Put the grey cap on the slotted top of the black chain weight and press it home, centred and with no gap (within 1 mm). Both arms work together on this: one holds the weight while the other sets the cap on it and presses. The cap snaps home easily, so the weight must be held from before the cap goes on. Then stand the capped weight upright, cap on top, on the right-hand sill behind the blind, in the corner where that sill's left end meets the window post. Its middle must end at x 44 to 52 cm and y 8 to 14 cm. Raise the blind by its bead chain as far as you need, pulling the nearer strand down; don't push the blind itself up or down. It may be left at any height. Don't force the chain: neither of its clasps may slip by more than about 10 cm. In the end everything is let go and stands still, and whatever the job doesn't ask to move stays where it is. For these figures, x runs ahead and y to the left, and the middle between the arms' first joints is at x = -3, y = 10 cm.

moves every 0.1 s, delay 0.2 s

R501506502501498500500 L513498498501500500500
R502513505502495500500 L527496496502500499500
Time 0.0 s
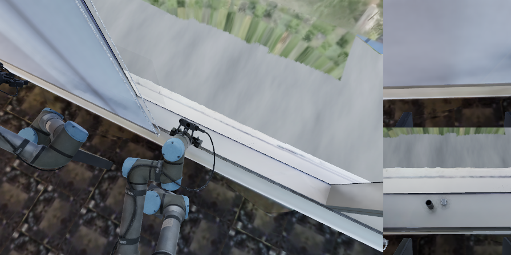C574 R497757320519588543590501457087 L279754392522588543589500454088

R504523508503492500494 L548492492503499498500
R504528510503490500494 L559491490504499498500
R505533511504488499491 L565490488504499498500
R503521507502492500500 L545493492504500499500
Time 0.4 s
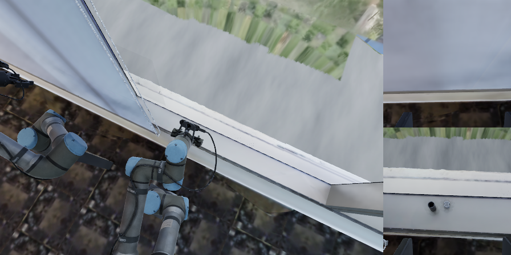C574 R498762322516587546593502464084 L291752391523586545589500455088

R504522508503492500500 L545493492503499498500
R502513505501496500500 L529496495
R504523508503492499500 L548494487504500497500
R504526509503491500500 L552492483506500497500
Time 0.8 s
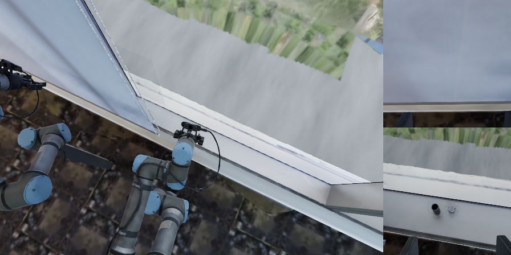C574 R499771325511585551597503474078 L309749387524583549590500456088

R506535512504487500492 L570490471509503495491
R505535512504487500492 L566490468509503495491
R505535512504487499488 L565490464510504494485
R505536512504488500495 L565490463510503494493
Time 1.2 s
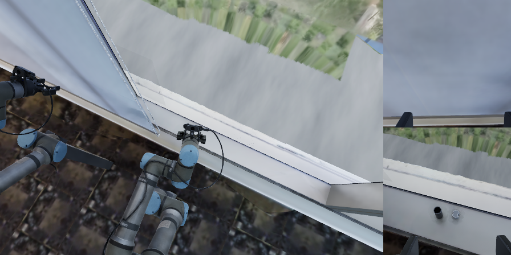C574 R501782329503582556599503489070 L332745378530577557589500454079

R505535512504488500492 L564490462510504494487
R505535512504488500500 L564490461510504494492
R505535512505487499493 L563489462511504494486
R505536512505487500500 L564489461511504494493
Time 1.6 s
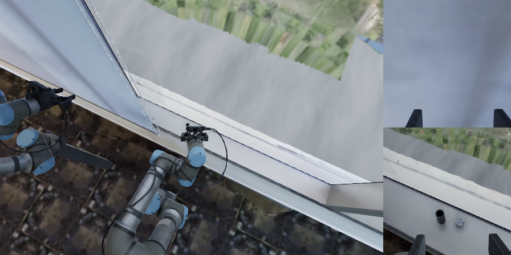C574 R502793333496580560600503503063 L353742366537568564587499450068

R504536512504487500492 L564489463511503494487
R503537512504488500500 L565489464510503494494
R500538512504489500493 L567489467510503494491
R497538512504490500500 L568488469509504494500
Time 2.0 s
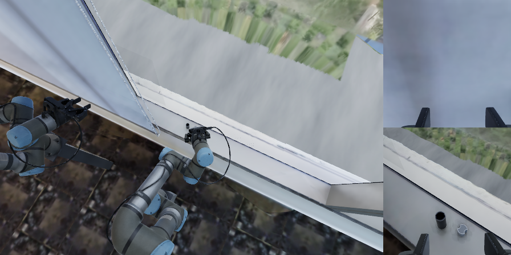C574 R504807338485576564598501522054 L380738350546553571584500446052

R492537513503492500495 L569487472509503494494
R490536513502493500500 L569487473508503494500
R485535514502495501500 L570488474508502494495
R482534513502496501500 L569488475508503494500
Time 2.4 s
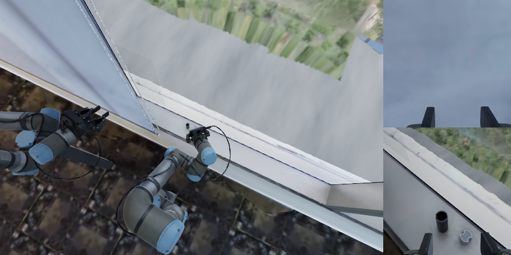C574 R502821343478573565595500533048 L405733340553541574582500442046

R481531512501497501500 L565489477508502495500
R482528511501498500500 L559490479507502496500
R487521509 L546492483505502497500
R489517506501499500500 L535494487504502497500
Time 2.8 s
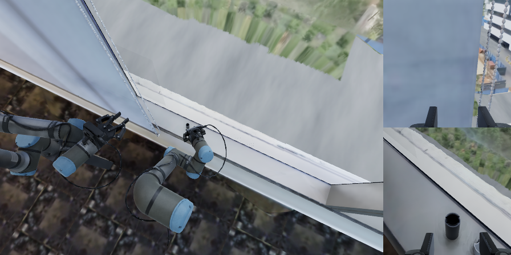C574 R496831347474571565593500537048 L426729332557531576580500440043

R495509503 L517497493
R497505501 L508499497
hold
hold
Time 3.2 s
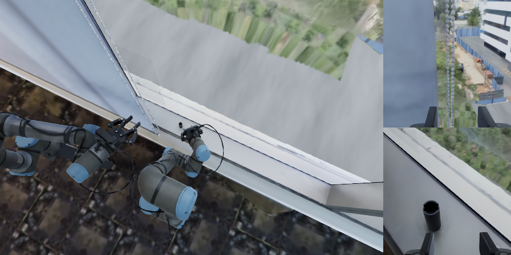C574 R493836349474570566593499538048 L438728327560526576579500438043

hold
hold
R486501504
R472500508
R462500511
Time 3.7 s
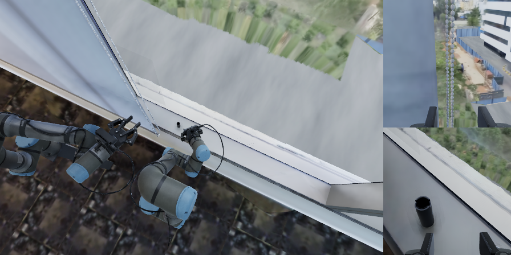C574 R492836350473570566593500538048 L438727327560526576579500438043

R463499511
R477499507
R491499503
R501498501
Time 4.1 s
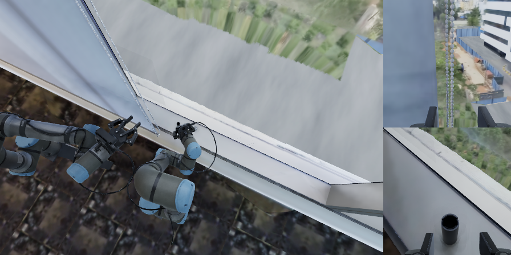C574 R480837353473571566593500538048 L438727327560526576579500438043

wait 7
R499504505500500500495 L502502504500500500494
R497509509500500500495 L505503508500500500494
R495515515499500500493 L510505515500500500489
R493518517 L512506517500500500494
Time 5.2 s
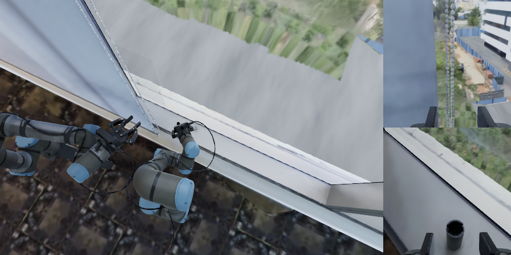C574 R479837355474570566593500538046 L438728328559526576579500438040

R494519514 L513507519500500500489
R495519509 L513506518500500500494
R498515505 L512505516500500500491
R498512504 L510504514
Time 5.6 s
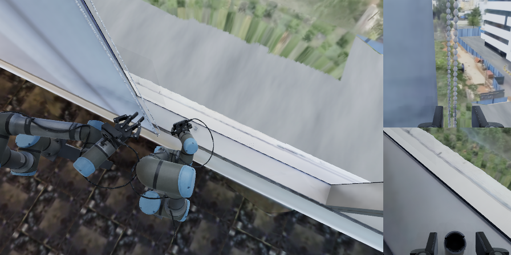C574 R477843360474571565593500538041 L442730334559526576579500439028

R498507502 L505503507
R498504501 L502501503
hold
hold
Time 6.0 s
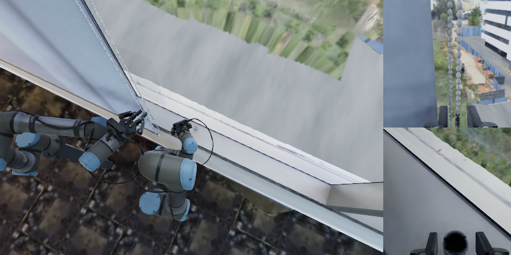C574 R477846361474571565593500538041 L446731339559526576579501439022

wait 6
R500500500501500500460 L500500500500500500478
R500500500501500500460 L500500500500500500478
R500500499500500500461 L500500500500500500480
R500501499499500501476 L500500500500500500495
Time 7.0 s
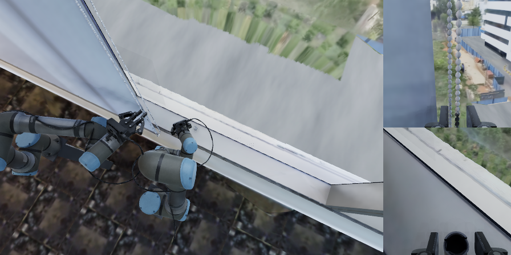C574 R476846361474570566593499538024 L446731339559526576579500439005

R500501499500500500476
R500500500500500500476
hold
hold
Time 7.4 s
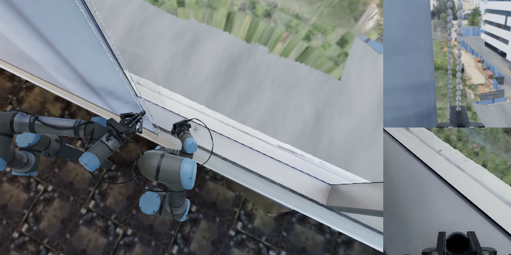C574 R476846361473571566593500538024 L446731339559526576579500439003

hold
hold
hold
R502490497 L500506499
R504480495 L499511499
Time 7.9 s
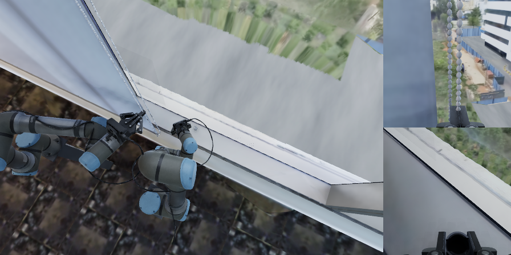C574 R476846361473571565593500538024 L446731339559526576579500439003

R509476480 L499521498
R512481467 L499527497
R512488455501499500490 L500531496
R509492454 L500535496
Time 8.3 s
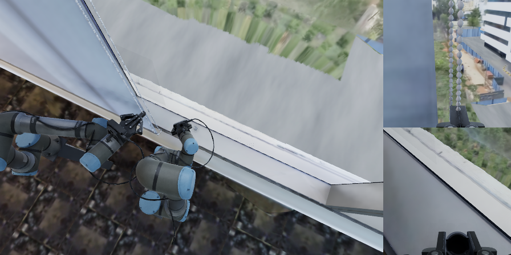C574 R478841357473571565593500538024 L445735338560525576579500439003

R503495453501497500490 L501539496
R498494452500496500490 L499533496
R495494459500495500490 L499532496
R495494466501496500490 L499533496
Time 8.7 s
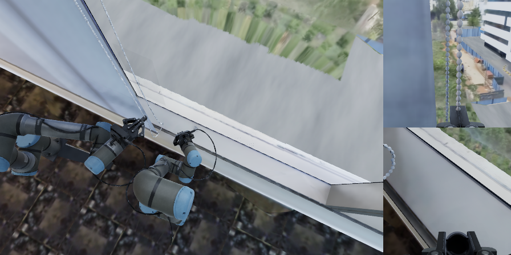C574 R480838340472571565592500540024 L445746337559526576579500438003

R498497483 L499536496
R499498493 L499540496
L499549497
L499555498
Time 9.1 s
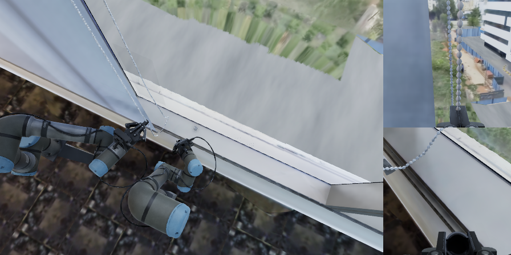C574 R479837329469571563590500544024 L444760335559526576579500438003

L500563499
L500566500
L500569500
L500569500
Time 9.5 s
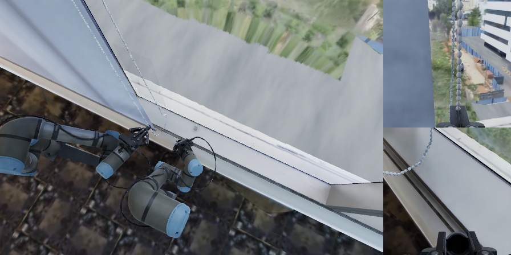C574 R479837329469570564590500544024 L444778334560526576579500438003

L500569500
L500568500
L499564500
L499559500
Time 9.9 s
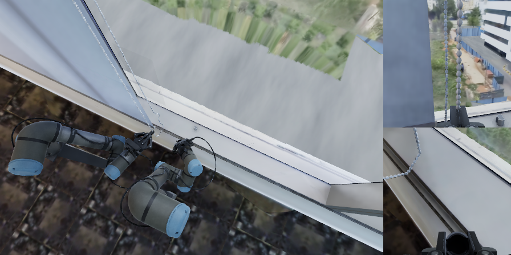C574 R479837329469570564590500544024 L444803334560526576579500438003

L499546500
L500535500
L500517500500500500537
L499508500500500500538
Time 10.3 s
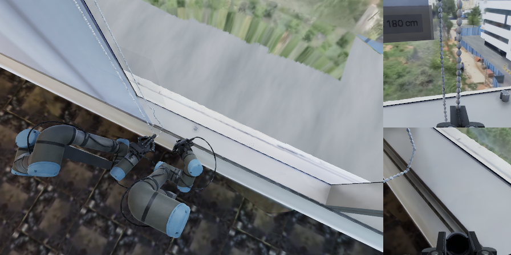C574 R479837329469570564590500544024 L444822334559526576579500438003

L499501500500500500537
L500501500500500500524
L500500500500500500512
hold
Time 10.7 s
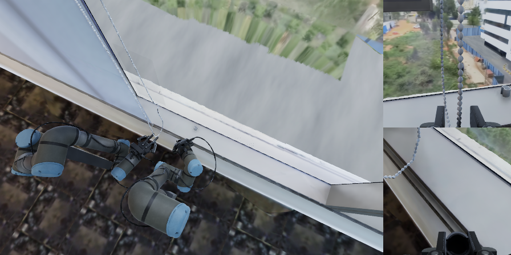C574 R479837329469570564590500544024 L444825334559526576579500438040

hold
hold
hold
L495501490
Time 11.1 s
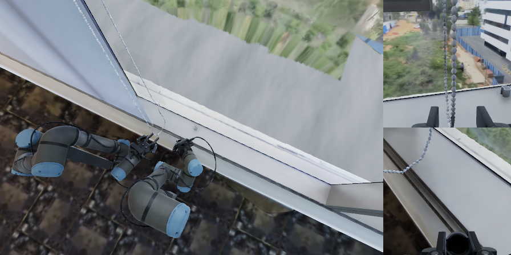C574 R479837329469570564590500544024 L444825334559526576579500438040

L491502481
L491506468499504501500
L495508462498507502500
L508512464497514503500
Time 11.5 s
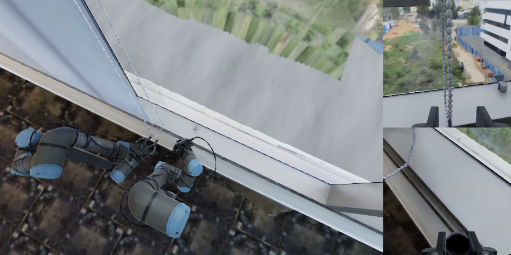C574 R479837329469570564590500544024 L442826330560526576578500438040

L519513473497518504500
L528514484496521505500
L530516488496521505500
L536515498496520505504
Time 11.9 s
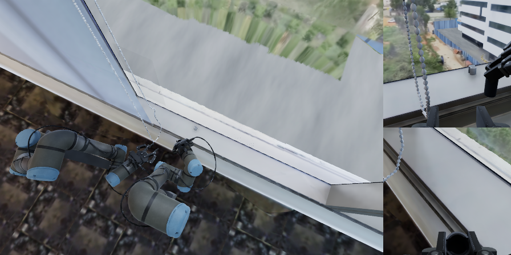C574 R479837329469570564590500544024 L446830318571531563566501425040

L541513506497520504505
L542512517497517505505
L539509522498514504500
L531506521499509503500
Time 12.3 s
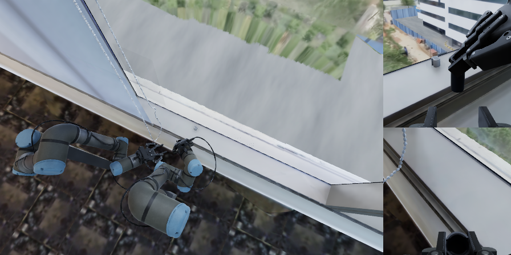C574 R479837329469570564590500544024 L459836317583539541544500410044

L524505517500506502500
L512503508500503501500
L505501504
hold
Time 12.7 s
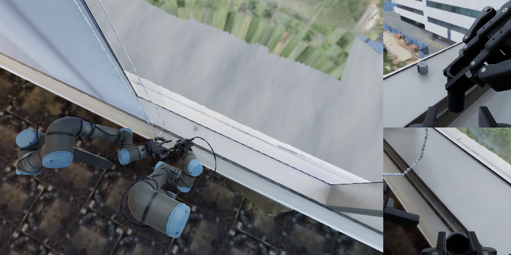C574 R479837329469570564590500544024 L470838323585542530533500406045

hold
hold
hold
hold
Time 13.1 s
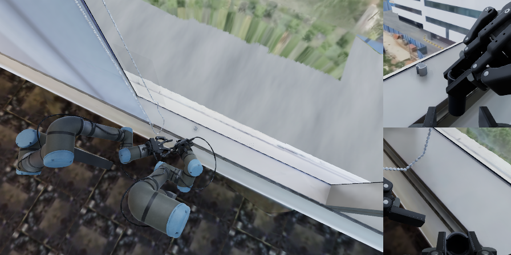C574 R479837329469570564590500544024 L470838324586542530533500406045

hold
L506504502
L513507504
L523511506500500500494
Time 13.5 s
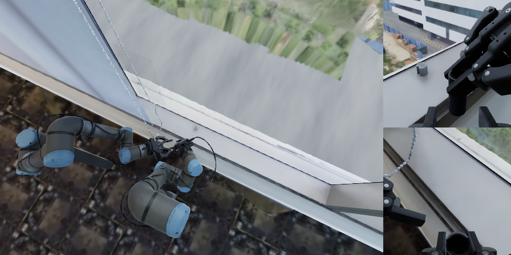C574 R479837329469570564590500544024 L470838324586542530533500406045

L527513507500500500494
L525512507500500500492
L521510506
L511505503500500500461
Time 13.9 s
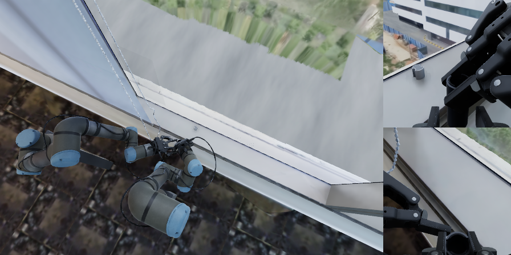C574 R479837329469570564590500544024 L478842326586542530533500406039

L505503501500500500463
L500500500500500500465
L500499499500500500476
L500499499500500500476
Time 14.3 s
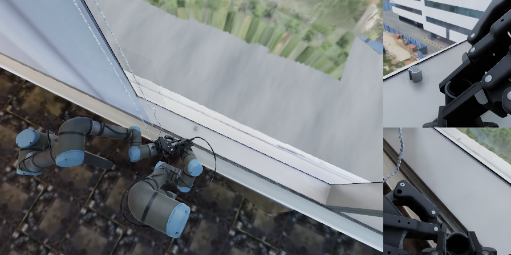C574 R479837329469570564590500544024 L482844327586542530533500406024

L500499500500500500476
L500500500
hold
L500499500
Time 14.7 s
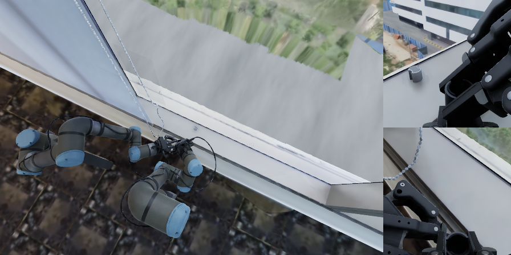C574 R479837329469570564590500544024 L482844327586542530533500406024

L500500500
L500500500
hold
hold
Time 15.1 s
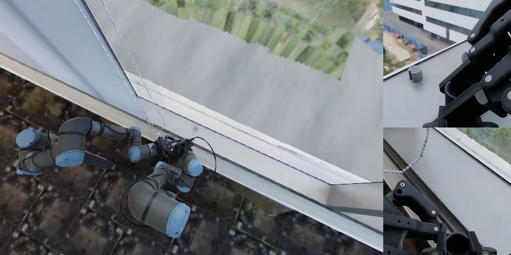C574 R479837329469570564590500544024 L482844327586542530533500406024

hold
hold
R500500500500500500518
R500500500500500500518
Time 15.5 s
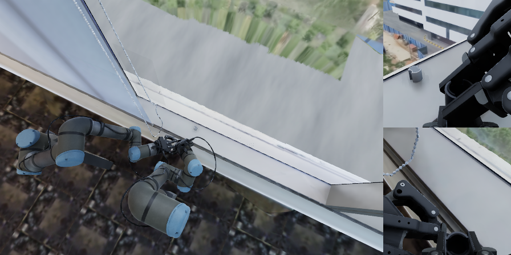C574 R479837329469570564590500544024 L482844327586542530533500406024

R500500500500500500518
R500500500500500500511
hold
hold
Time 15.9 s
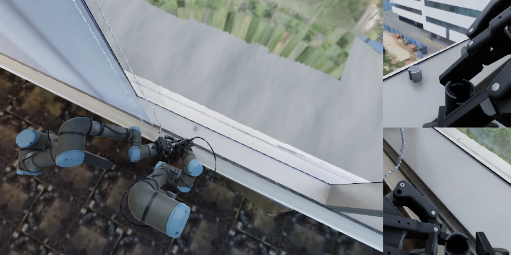C574 R479837329469570564590500544041 L482844327586542530533500406024

hold
hold
hold
hold
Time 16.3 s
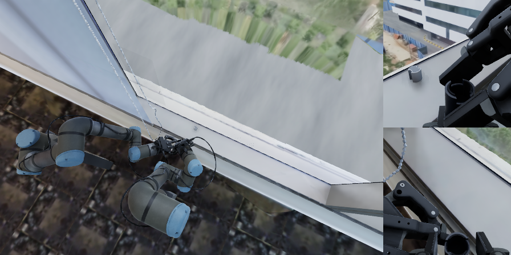C574 R479837329469570564590500544042 L482844327586542530533500406024

hold
R505490490
R509481481
R527480489504501502500
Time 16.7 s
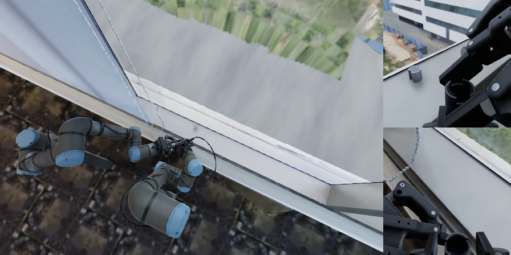C574 R479836329469570564590500544041 L482844327586542530533500406024

R500500500500500500500
R500500500500500500500 L501498502
R483515508497499500500 L501499502
R505501500 L501499502
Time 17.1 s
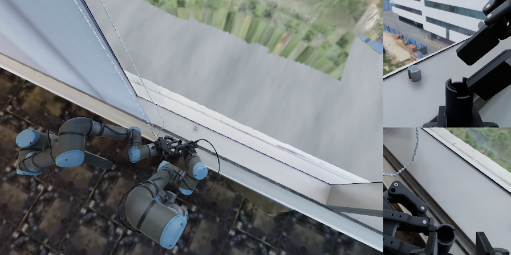C574 R479836328468570563589501545042 L482844327586542530533500406024

hold
hold
hold
hold
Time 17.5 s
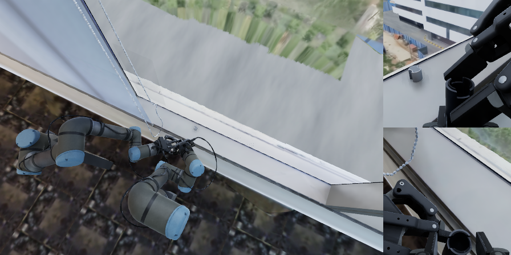C574 R480836328467570563590502544042 L482844327586542530533500406024

hold
hold
hold
hold
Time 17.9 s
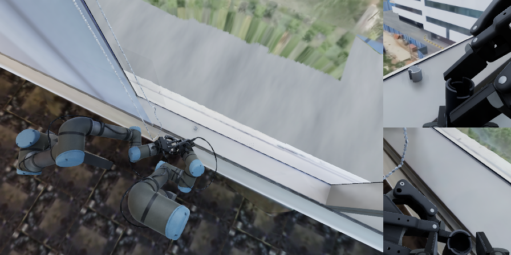C574 R480836328467570563590502544042 L482844327586542530533500406024

hold
hold
hold
hold
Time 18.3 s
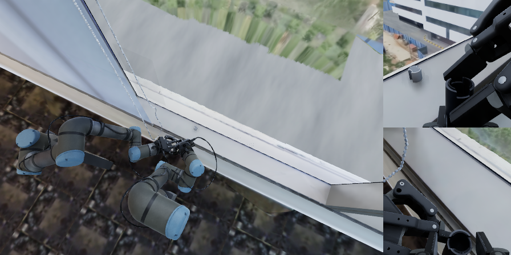C574 R480836328468570563590501544042 L482844327586542530533500406024

hold
hold
hold
hold
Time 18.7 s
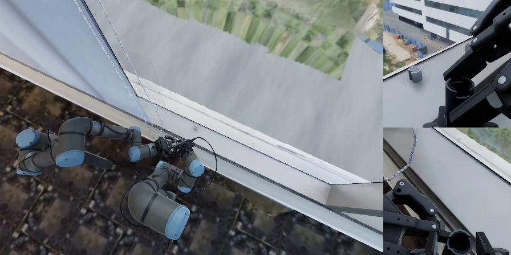C574 R480836328468570563590501544042 L482844327586542530533500406024

hold
hold
hold
hold
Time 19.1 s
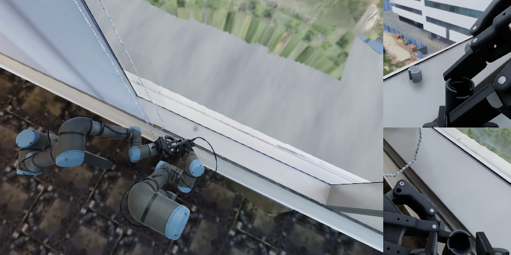C574 R480836328468570563590501544042 L482844327586542530533500406024

hold
hold
hold
hold
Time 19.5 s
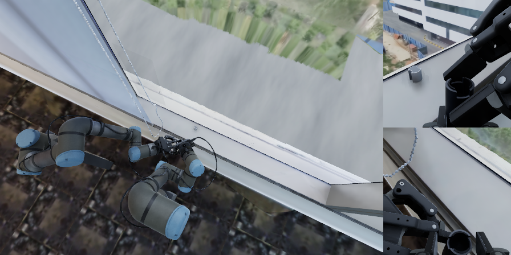C574 R480836328468570563590501544042 L482844327586542530533500406024

hold
hold
hold
hold
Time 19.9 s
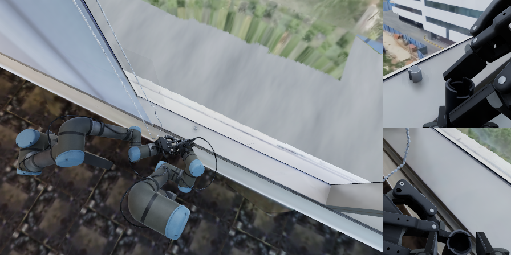C574 R480836328468570563590501544042 L482844327586542530533500406024

hold
hold
hold
hold
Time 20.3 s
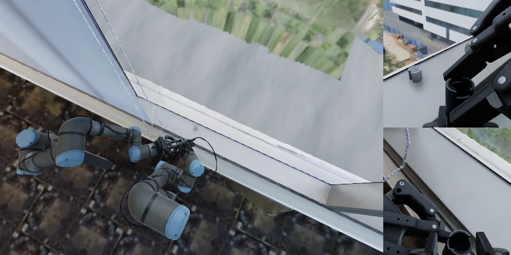C574 R480836328468570563590501544042 L482844327586542530533500406024

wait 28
R499494502
R499488504
R500480500
R502478496
R506478490
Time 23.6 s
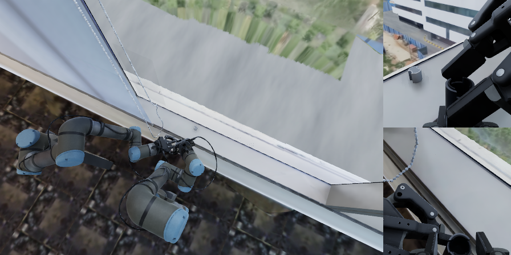C574 R480834329467570563590502544042 L482844327586542530533500406024

R508481489
R526491501503501500500
R541501516505503500500
R549516530505503500500
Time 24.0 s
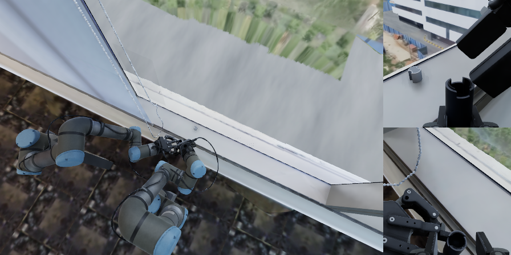C574 R483827326468570563590502544042 L482844327586542530533500406024

R543523533503501500500
R537531537
R534534538501498500500
R527532533
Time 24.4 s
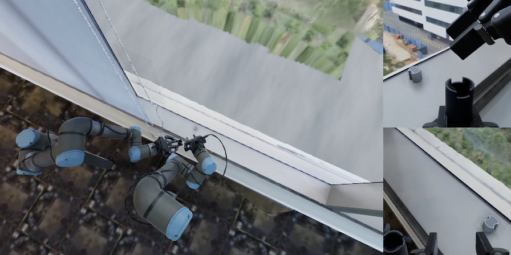C574 R499833336469567567591500542042 L482844327586542530533500406024

R522526527500498500500
R511513515
R505505507
hold
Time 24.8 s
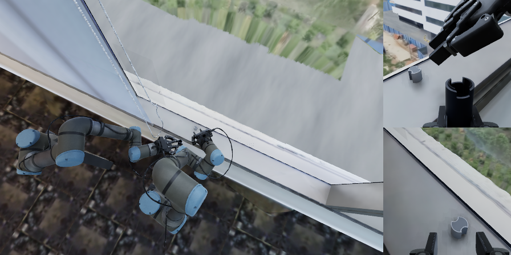C574 R508844347468567567590500543042 L482844327586542530533500406024

hold
R497503506
R495506511
R492512518
R491515520
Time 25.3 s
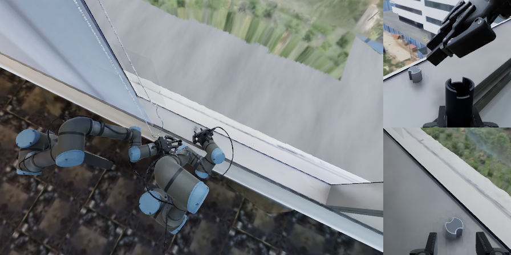C574 R509845349468567567590500544042 L482844327586542530533500406024

R492518517
R494517512
R497514507
R497511505
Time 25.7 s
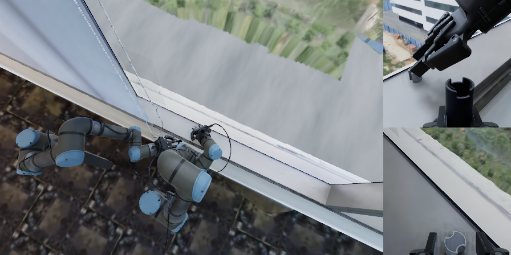C574 R506851355468567567590500544042 L482844327586542530533500406024

R499506502
R499503501
hold
hold
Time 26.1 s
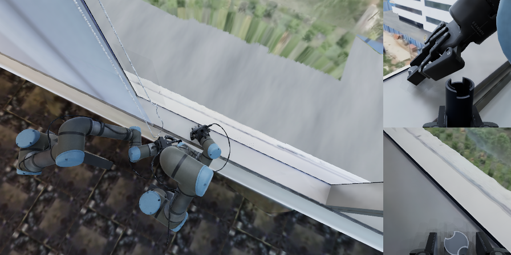C574 R505854356468567567590500544041 L482844327586542530533500406024

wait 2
R500499501501500500460
R500499501500500500460
R499500500500500500460
R500500500500500500475
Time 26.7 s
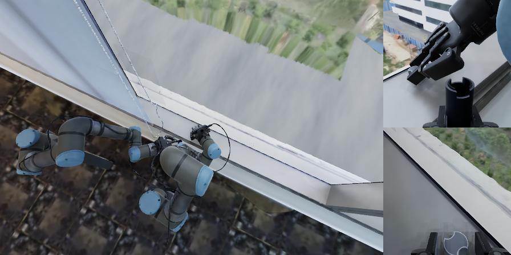C574 R505854356468567567590500544032 L482844327586542530533500406024

R500500500500500500477
R500500500500500500477
R500500500500500500477
hold
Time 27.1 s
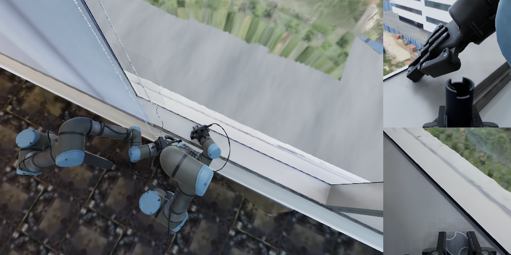C574 R505854357468567567590500544023 L482844327586542530533500406024

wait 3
R500488497
R500476495
R494462483
R487458472
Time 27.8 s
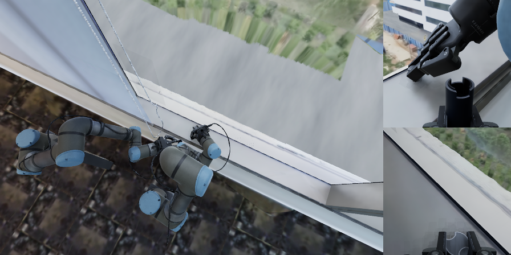C574 R505851356468567567590500544023 L482844327586542530533500406024

R479457459
R475460455
R472464451
R471466450
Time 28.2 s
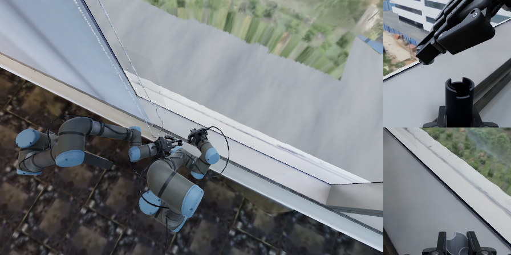C574 R500838345468567567590500544023 L482844327586542530533500406024

R474474452
R475480455
R481489464
R484492472
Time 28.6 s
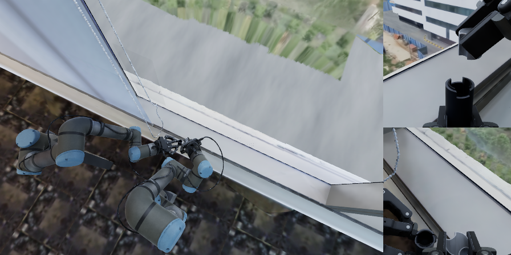C574 R489827327468567567590500544023 L482844327586542530533500406024

R492497485
R496498494
hold
hold
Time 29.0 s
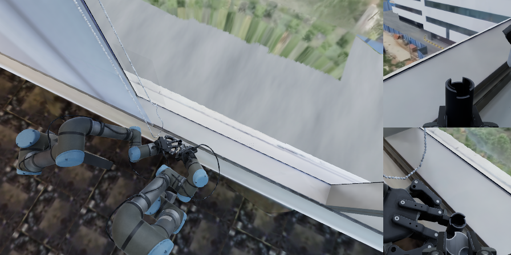C574 R484825318468567567590500544023 L482844327586542530533500406024

L500499500501500496490
L500499500502500492490
L500499500504500490490
L501499499504500490490
L501500499503500493490
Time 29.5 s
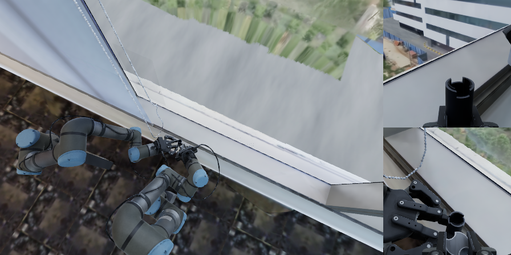C574 R484825318468567567590500544023 L482844328588536531533500406024

L501500499501500497490
hold
hold
L500498499
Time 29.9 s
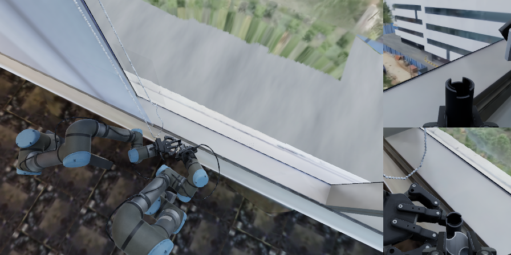C574 R484825318468567567590500544023 L482844328590529532533500406024

L500498499
L500498499
hold
hold
hold
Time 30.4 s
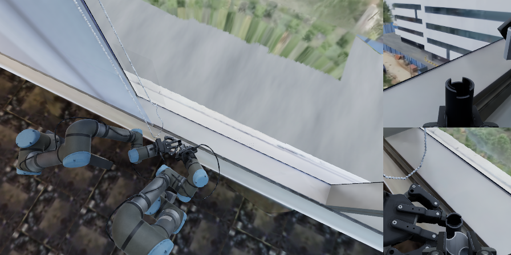C574 R484825318468567567590500544023 L482844327590529532533500406024

hold
R499500504
R497500508
R494500513
R492500515
R491500517
R491501518
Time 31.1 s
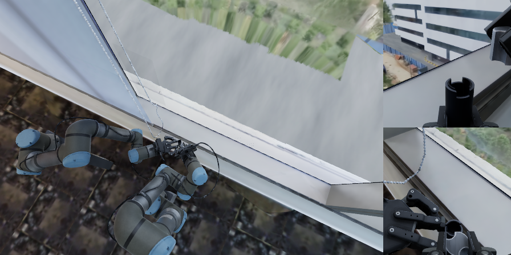C574 R483824321468567567590500544023 L482844327590529532533500406024

R492501515
R494501513
R497502507
R499505503
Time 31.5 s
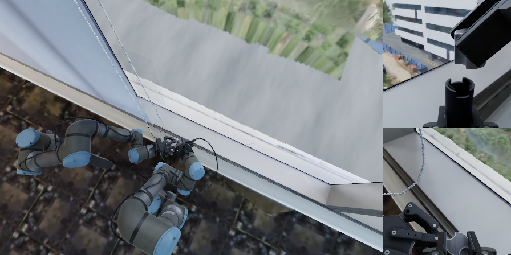C574 R480825328468567567590500544023 L482844327590529532533500406024

R500507499
R500508499
R500508499
R500508499
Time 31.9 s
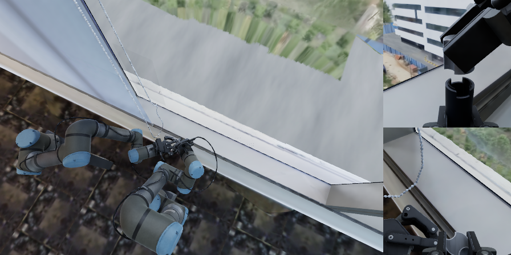C574 R479826329468567567590500544023 L482844327590529532533500406024

R499507499
R500506499
R500506499
R500506499
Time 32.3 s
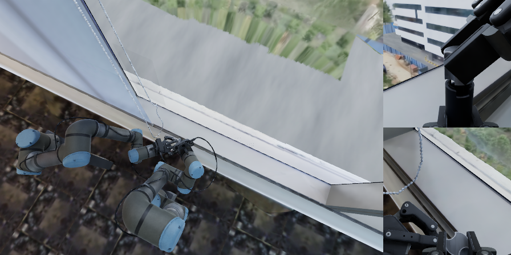C574 R479828329468567567590499544023 L482844327590529532533500406024

R500506498
R500504499
R500503499
R500503499
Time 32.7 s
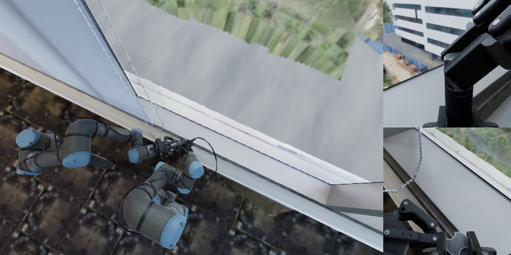C574 R479829329468567567590499544023 L482844327590529532533500406024

R500502498
R500502498
R500502498
R500502498
R500502499
R500502499
R500502499499500500519
R500502498499500500519
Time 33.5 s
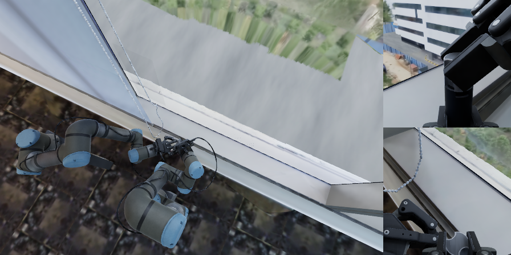C574 R479830329468566567590499544023 L482844327590529532533500406024

R500502498499500500519
R500501499500500500511
hold
hold
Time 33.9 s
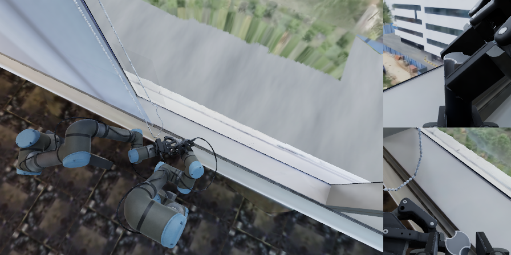C574 R479830329468567567590500544042 L482844327590529532533500406024

hold
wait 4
R501491499
R501482497
R504476493
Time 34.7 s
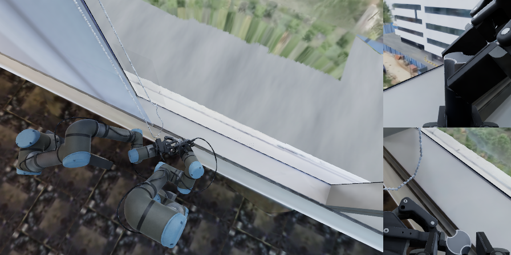C574 R479830328467567567590500544042 L482844327590529532533500406024

R505478490
R514478484 L489498494
R521476481 L477497487500498500490
R529478479 L459494476500497499490
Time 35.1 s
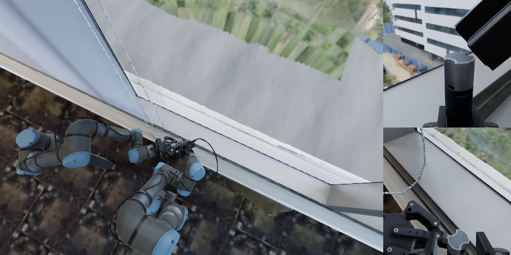C574 R481822324467567566590500544042 L482844327590529532533500406024

R531481481 L450492470500495499490
R528486484 L439492472500493499490
R524488487 L434492476500490500490
R513493493 L429496493500485500490
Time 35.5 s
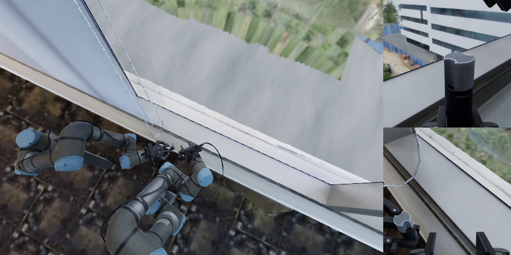C574 R490816318467567567590500544042 L467842319589529536538500407024

R506496498 L429497505500482499490
L430500521500478499490
L431501525500477500490
L440503532500476500490
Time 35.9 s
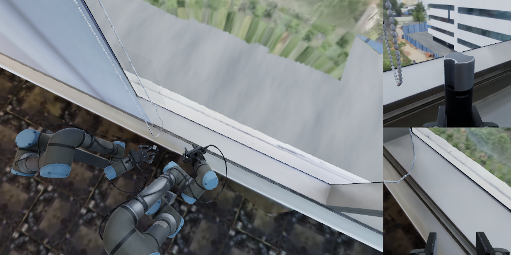C574 R495814315468567567590500544042 L442840318580528553555500417024

L448504534500475500490
L459505537500474500490
L465506537500474500490
L473507538500475500490
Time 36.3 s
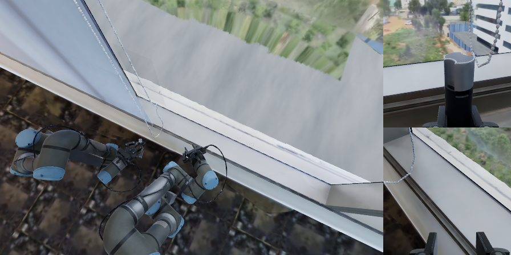C574 R495814315468567567590500544042 L420841330560528575578500438024

L476507539500475499490
L479506546500474499490
L481507552500474499490
L486507559500479500490
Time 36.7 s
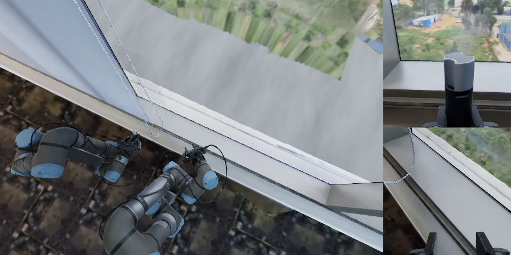C574 R495814315468567567590500544042 L409844346528528592596500470024

L491507562500484500490
L498506564500491500490
L502507563500496500490
L504507561
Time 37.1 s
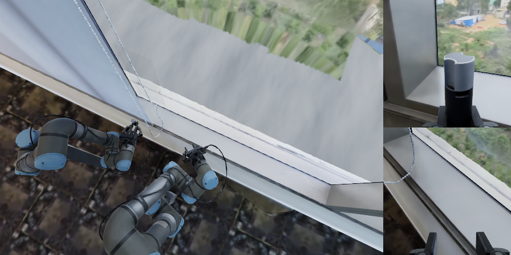C574 R495814315468567567590500544042 L405846369507528596600500493024

L505507560
L504508551
L504508543
L502510525
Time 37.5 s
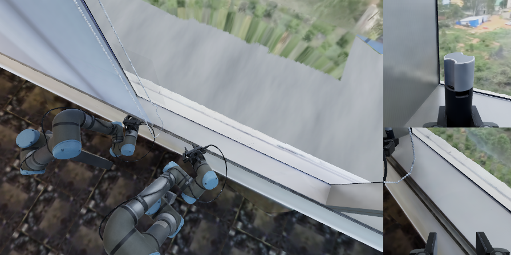C574 R495814315468567567590500544042 L407848388507528596600500493024

L501511513
L500512502
L500510501
L500509500
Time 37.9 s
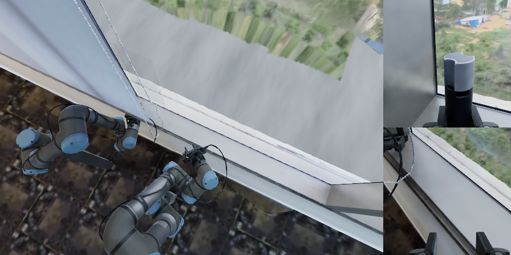C574 R495814315468567567590500544042 L408851397506528596600500493024

L500508500
L500506500
L500504500
L499502500
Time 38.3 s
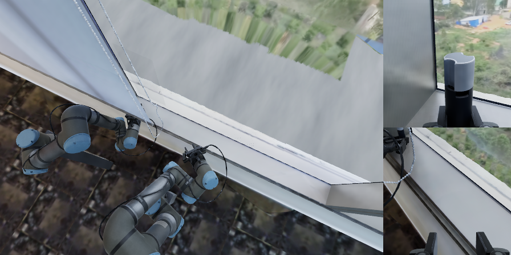C574 R495814315468567567590500544042 L408853398506528596600500493024

L499502500
L499502499
L500502499
hold
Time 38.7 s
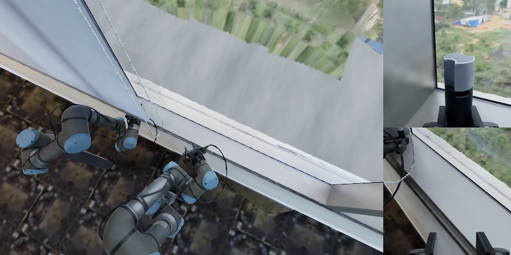C574 R495814315468567567590500544042 L408853398507528596600500493024

hold
L500502499500500500522
L500502499500500500522
L500502499500500500522
L500501499500500500514
hold
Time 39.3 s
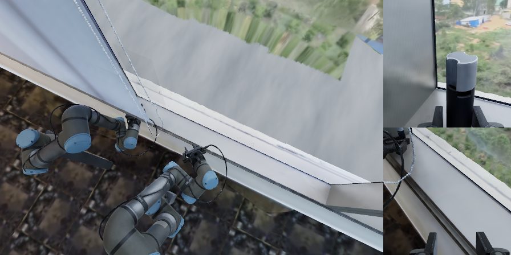C574 R495814315468567567590500544042 L408853398506528596600500493038

hold
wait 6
L499497489
L498493478
L498488462
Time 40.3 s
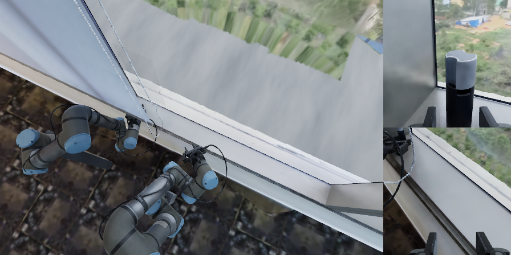C574 R495814315468567567590500544042 L408854397506528596600500493046

L498486455
L497486449
L497487448
L497487448
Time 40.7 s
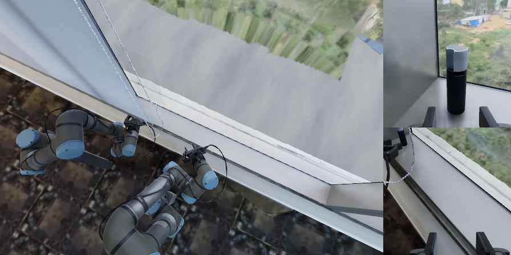C574 R495814315468567567590500544042 L407851383506528596600500493046

L497487448
L497489457
L498491464
L499494481
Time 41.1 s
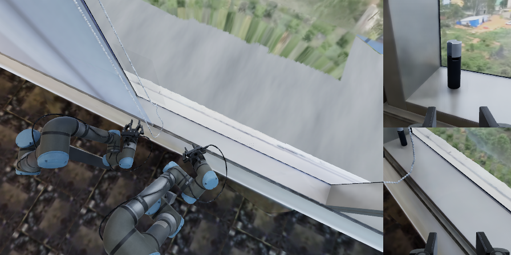C574 R495814315468567567590500544042 L405846362506528596600500493046

L499496492
L500498500
hold
hold
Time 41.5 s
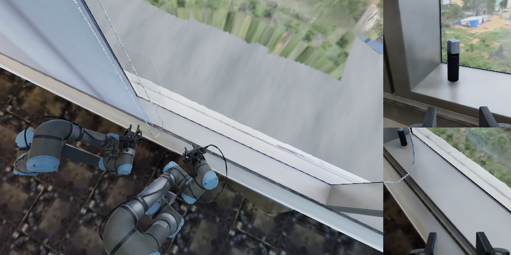C574 R495814315468567567590500544042 L405845357506528596600500493046

L500498500
hold
hold
hold
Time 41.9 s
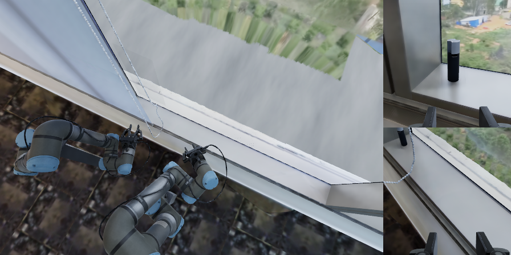C574 R495814315468567567590500544042 L405845357506528596600500493046

hold
hold
hold
hold
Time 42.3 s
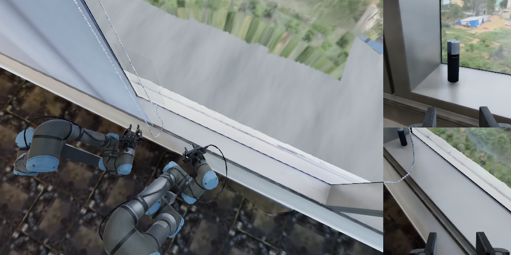C574 R495814315468567567590500544042 L405845357506528596600500493046

hold
hold
hold
hold
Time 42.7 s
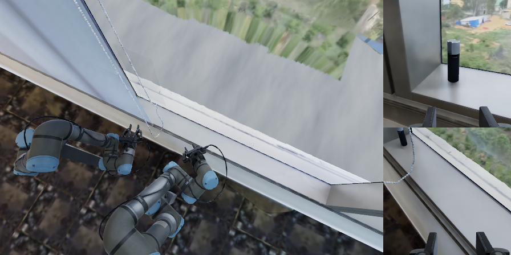C574 R495814315468567567590500544042 L405845357506528596600500493046

hold
hold
hold
hold
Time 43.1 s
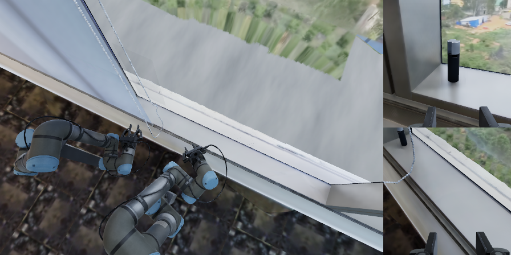C574 R495814315468567567590500544042 L405845357506528596600500493046

done
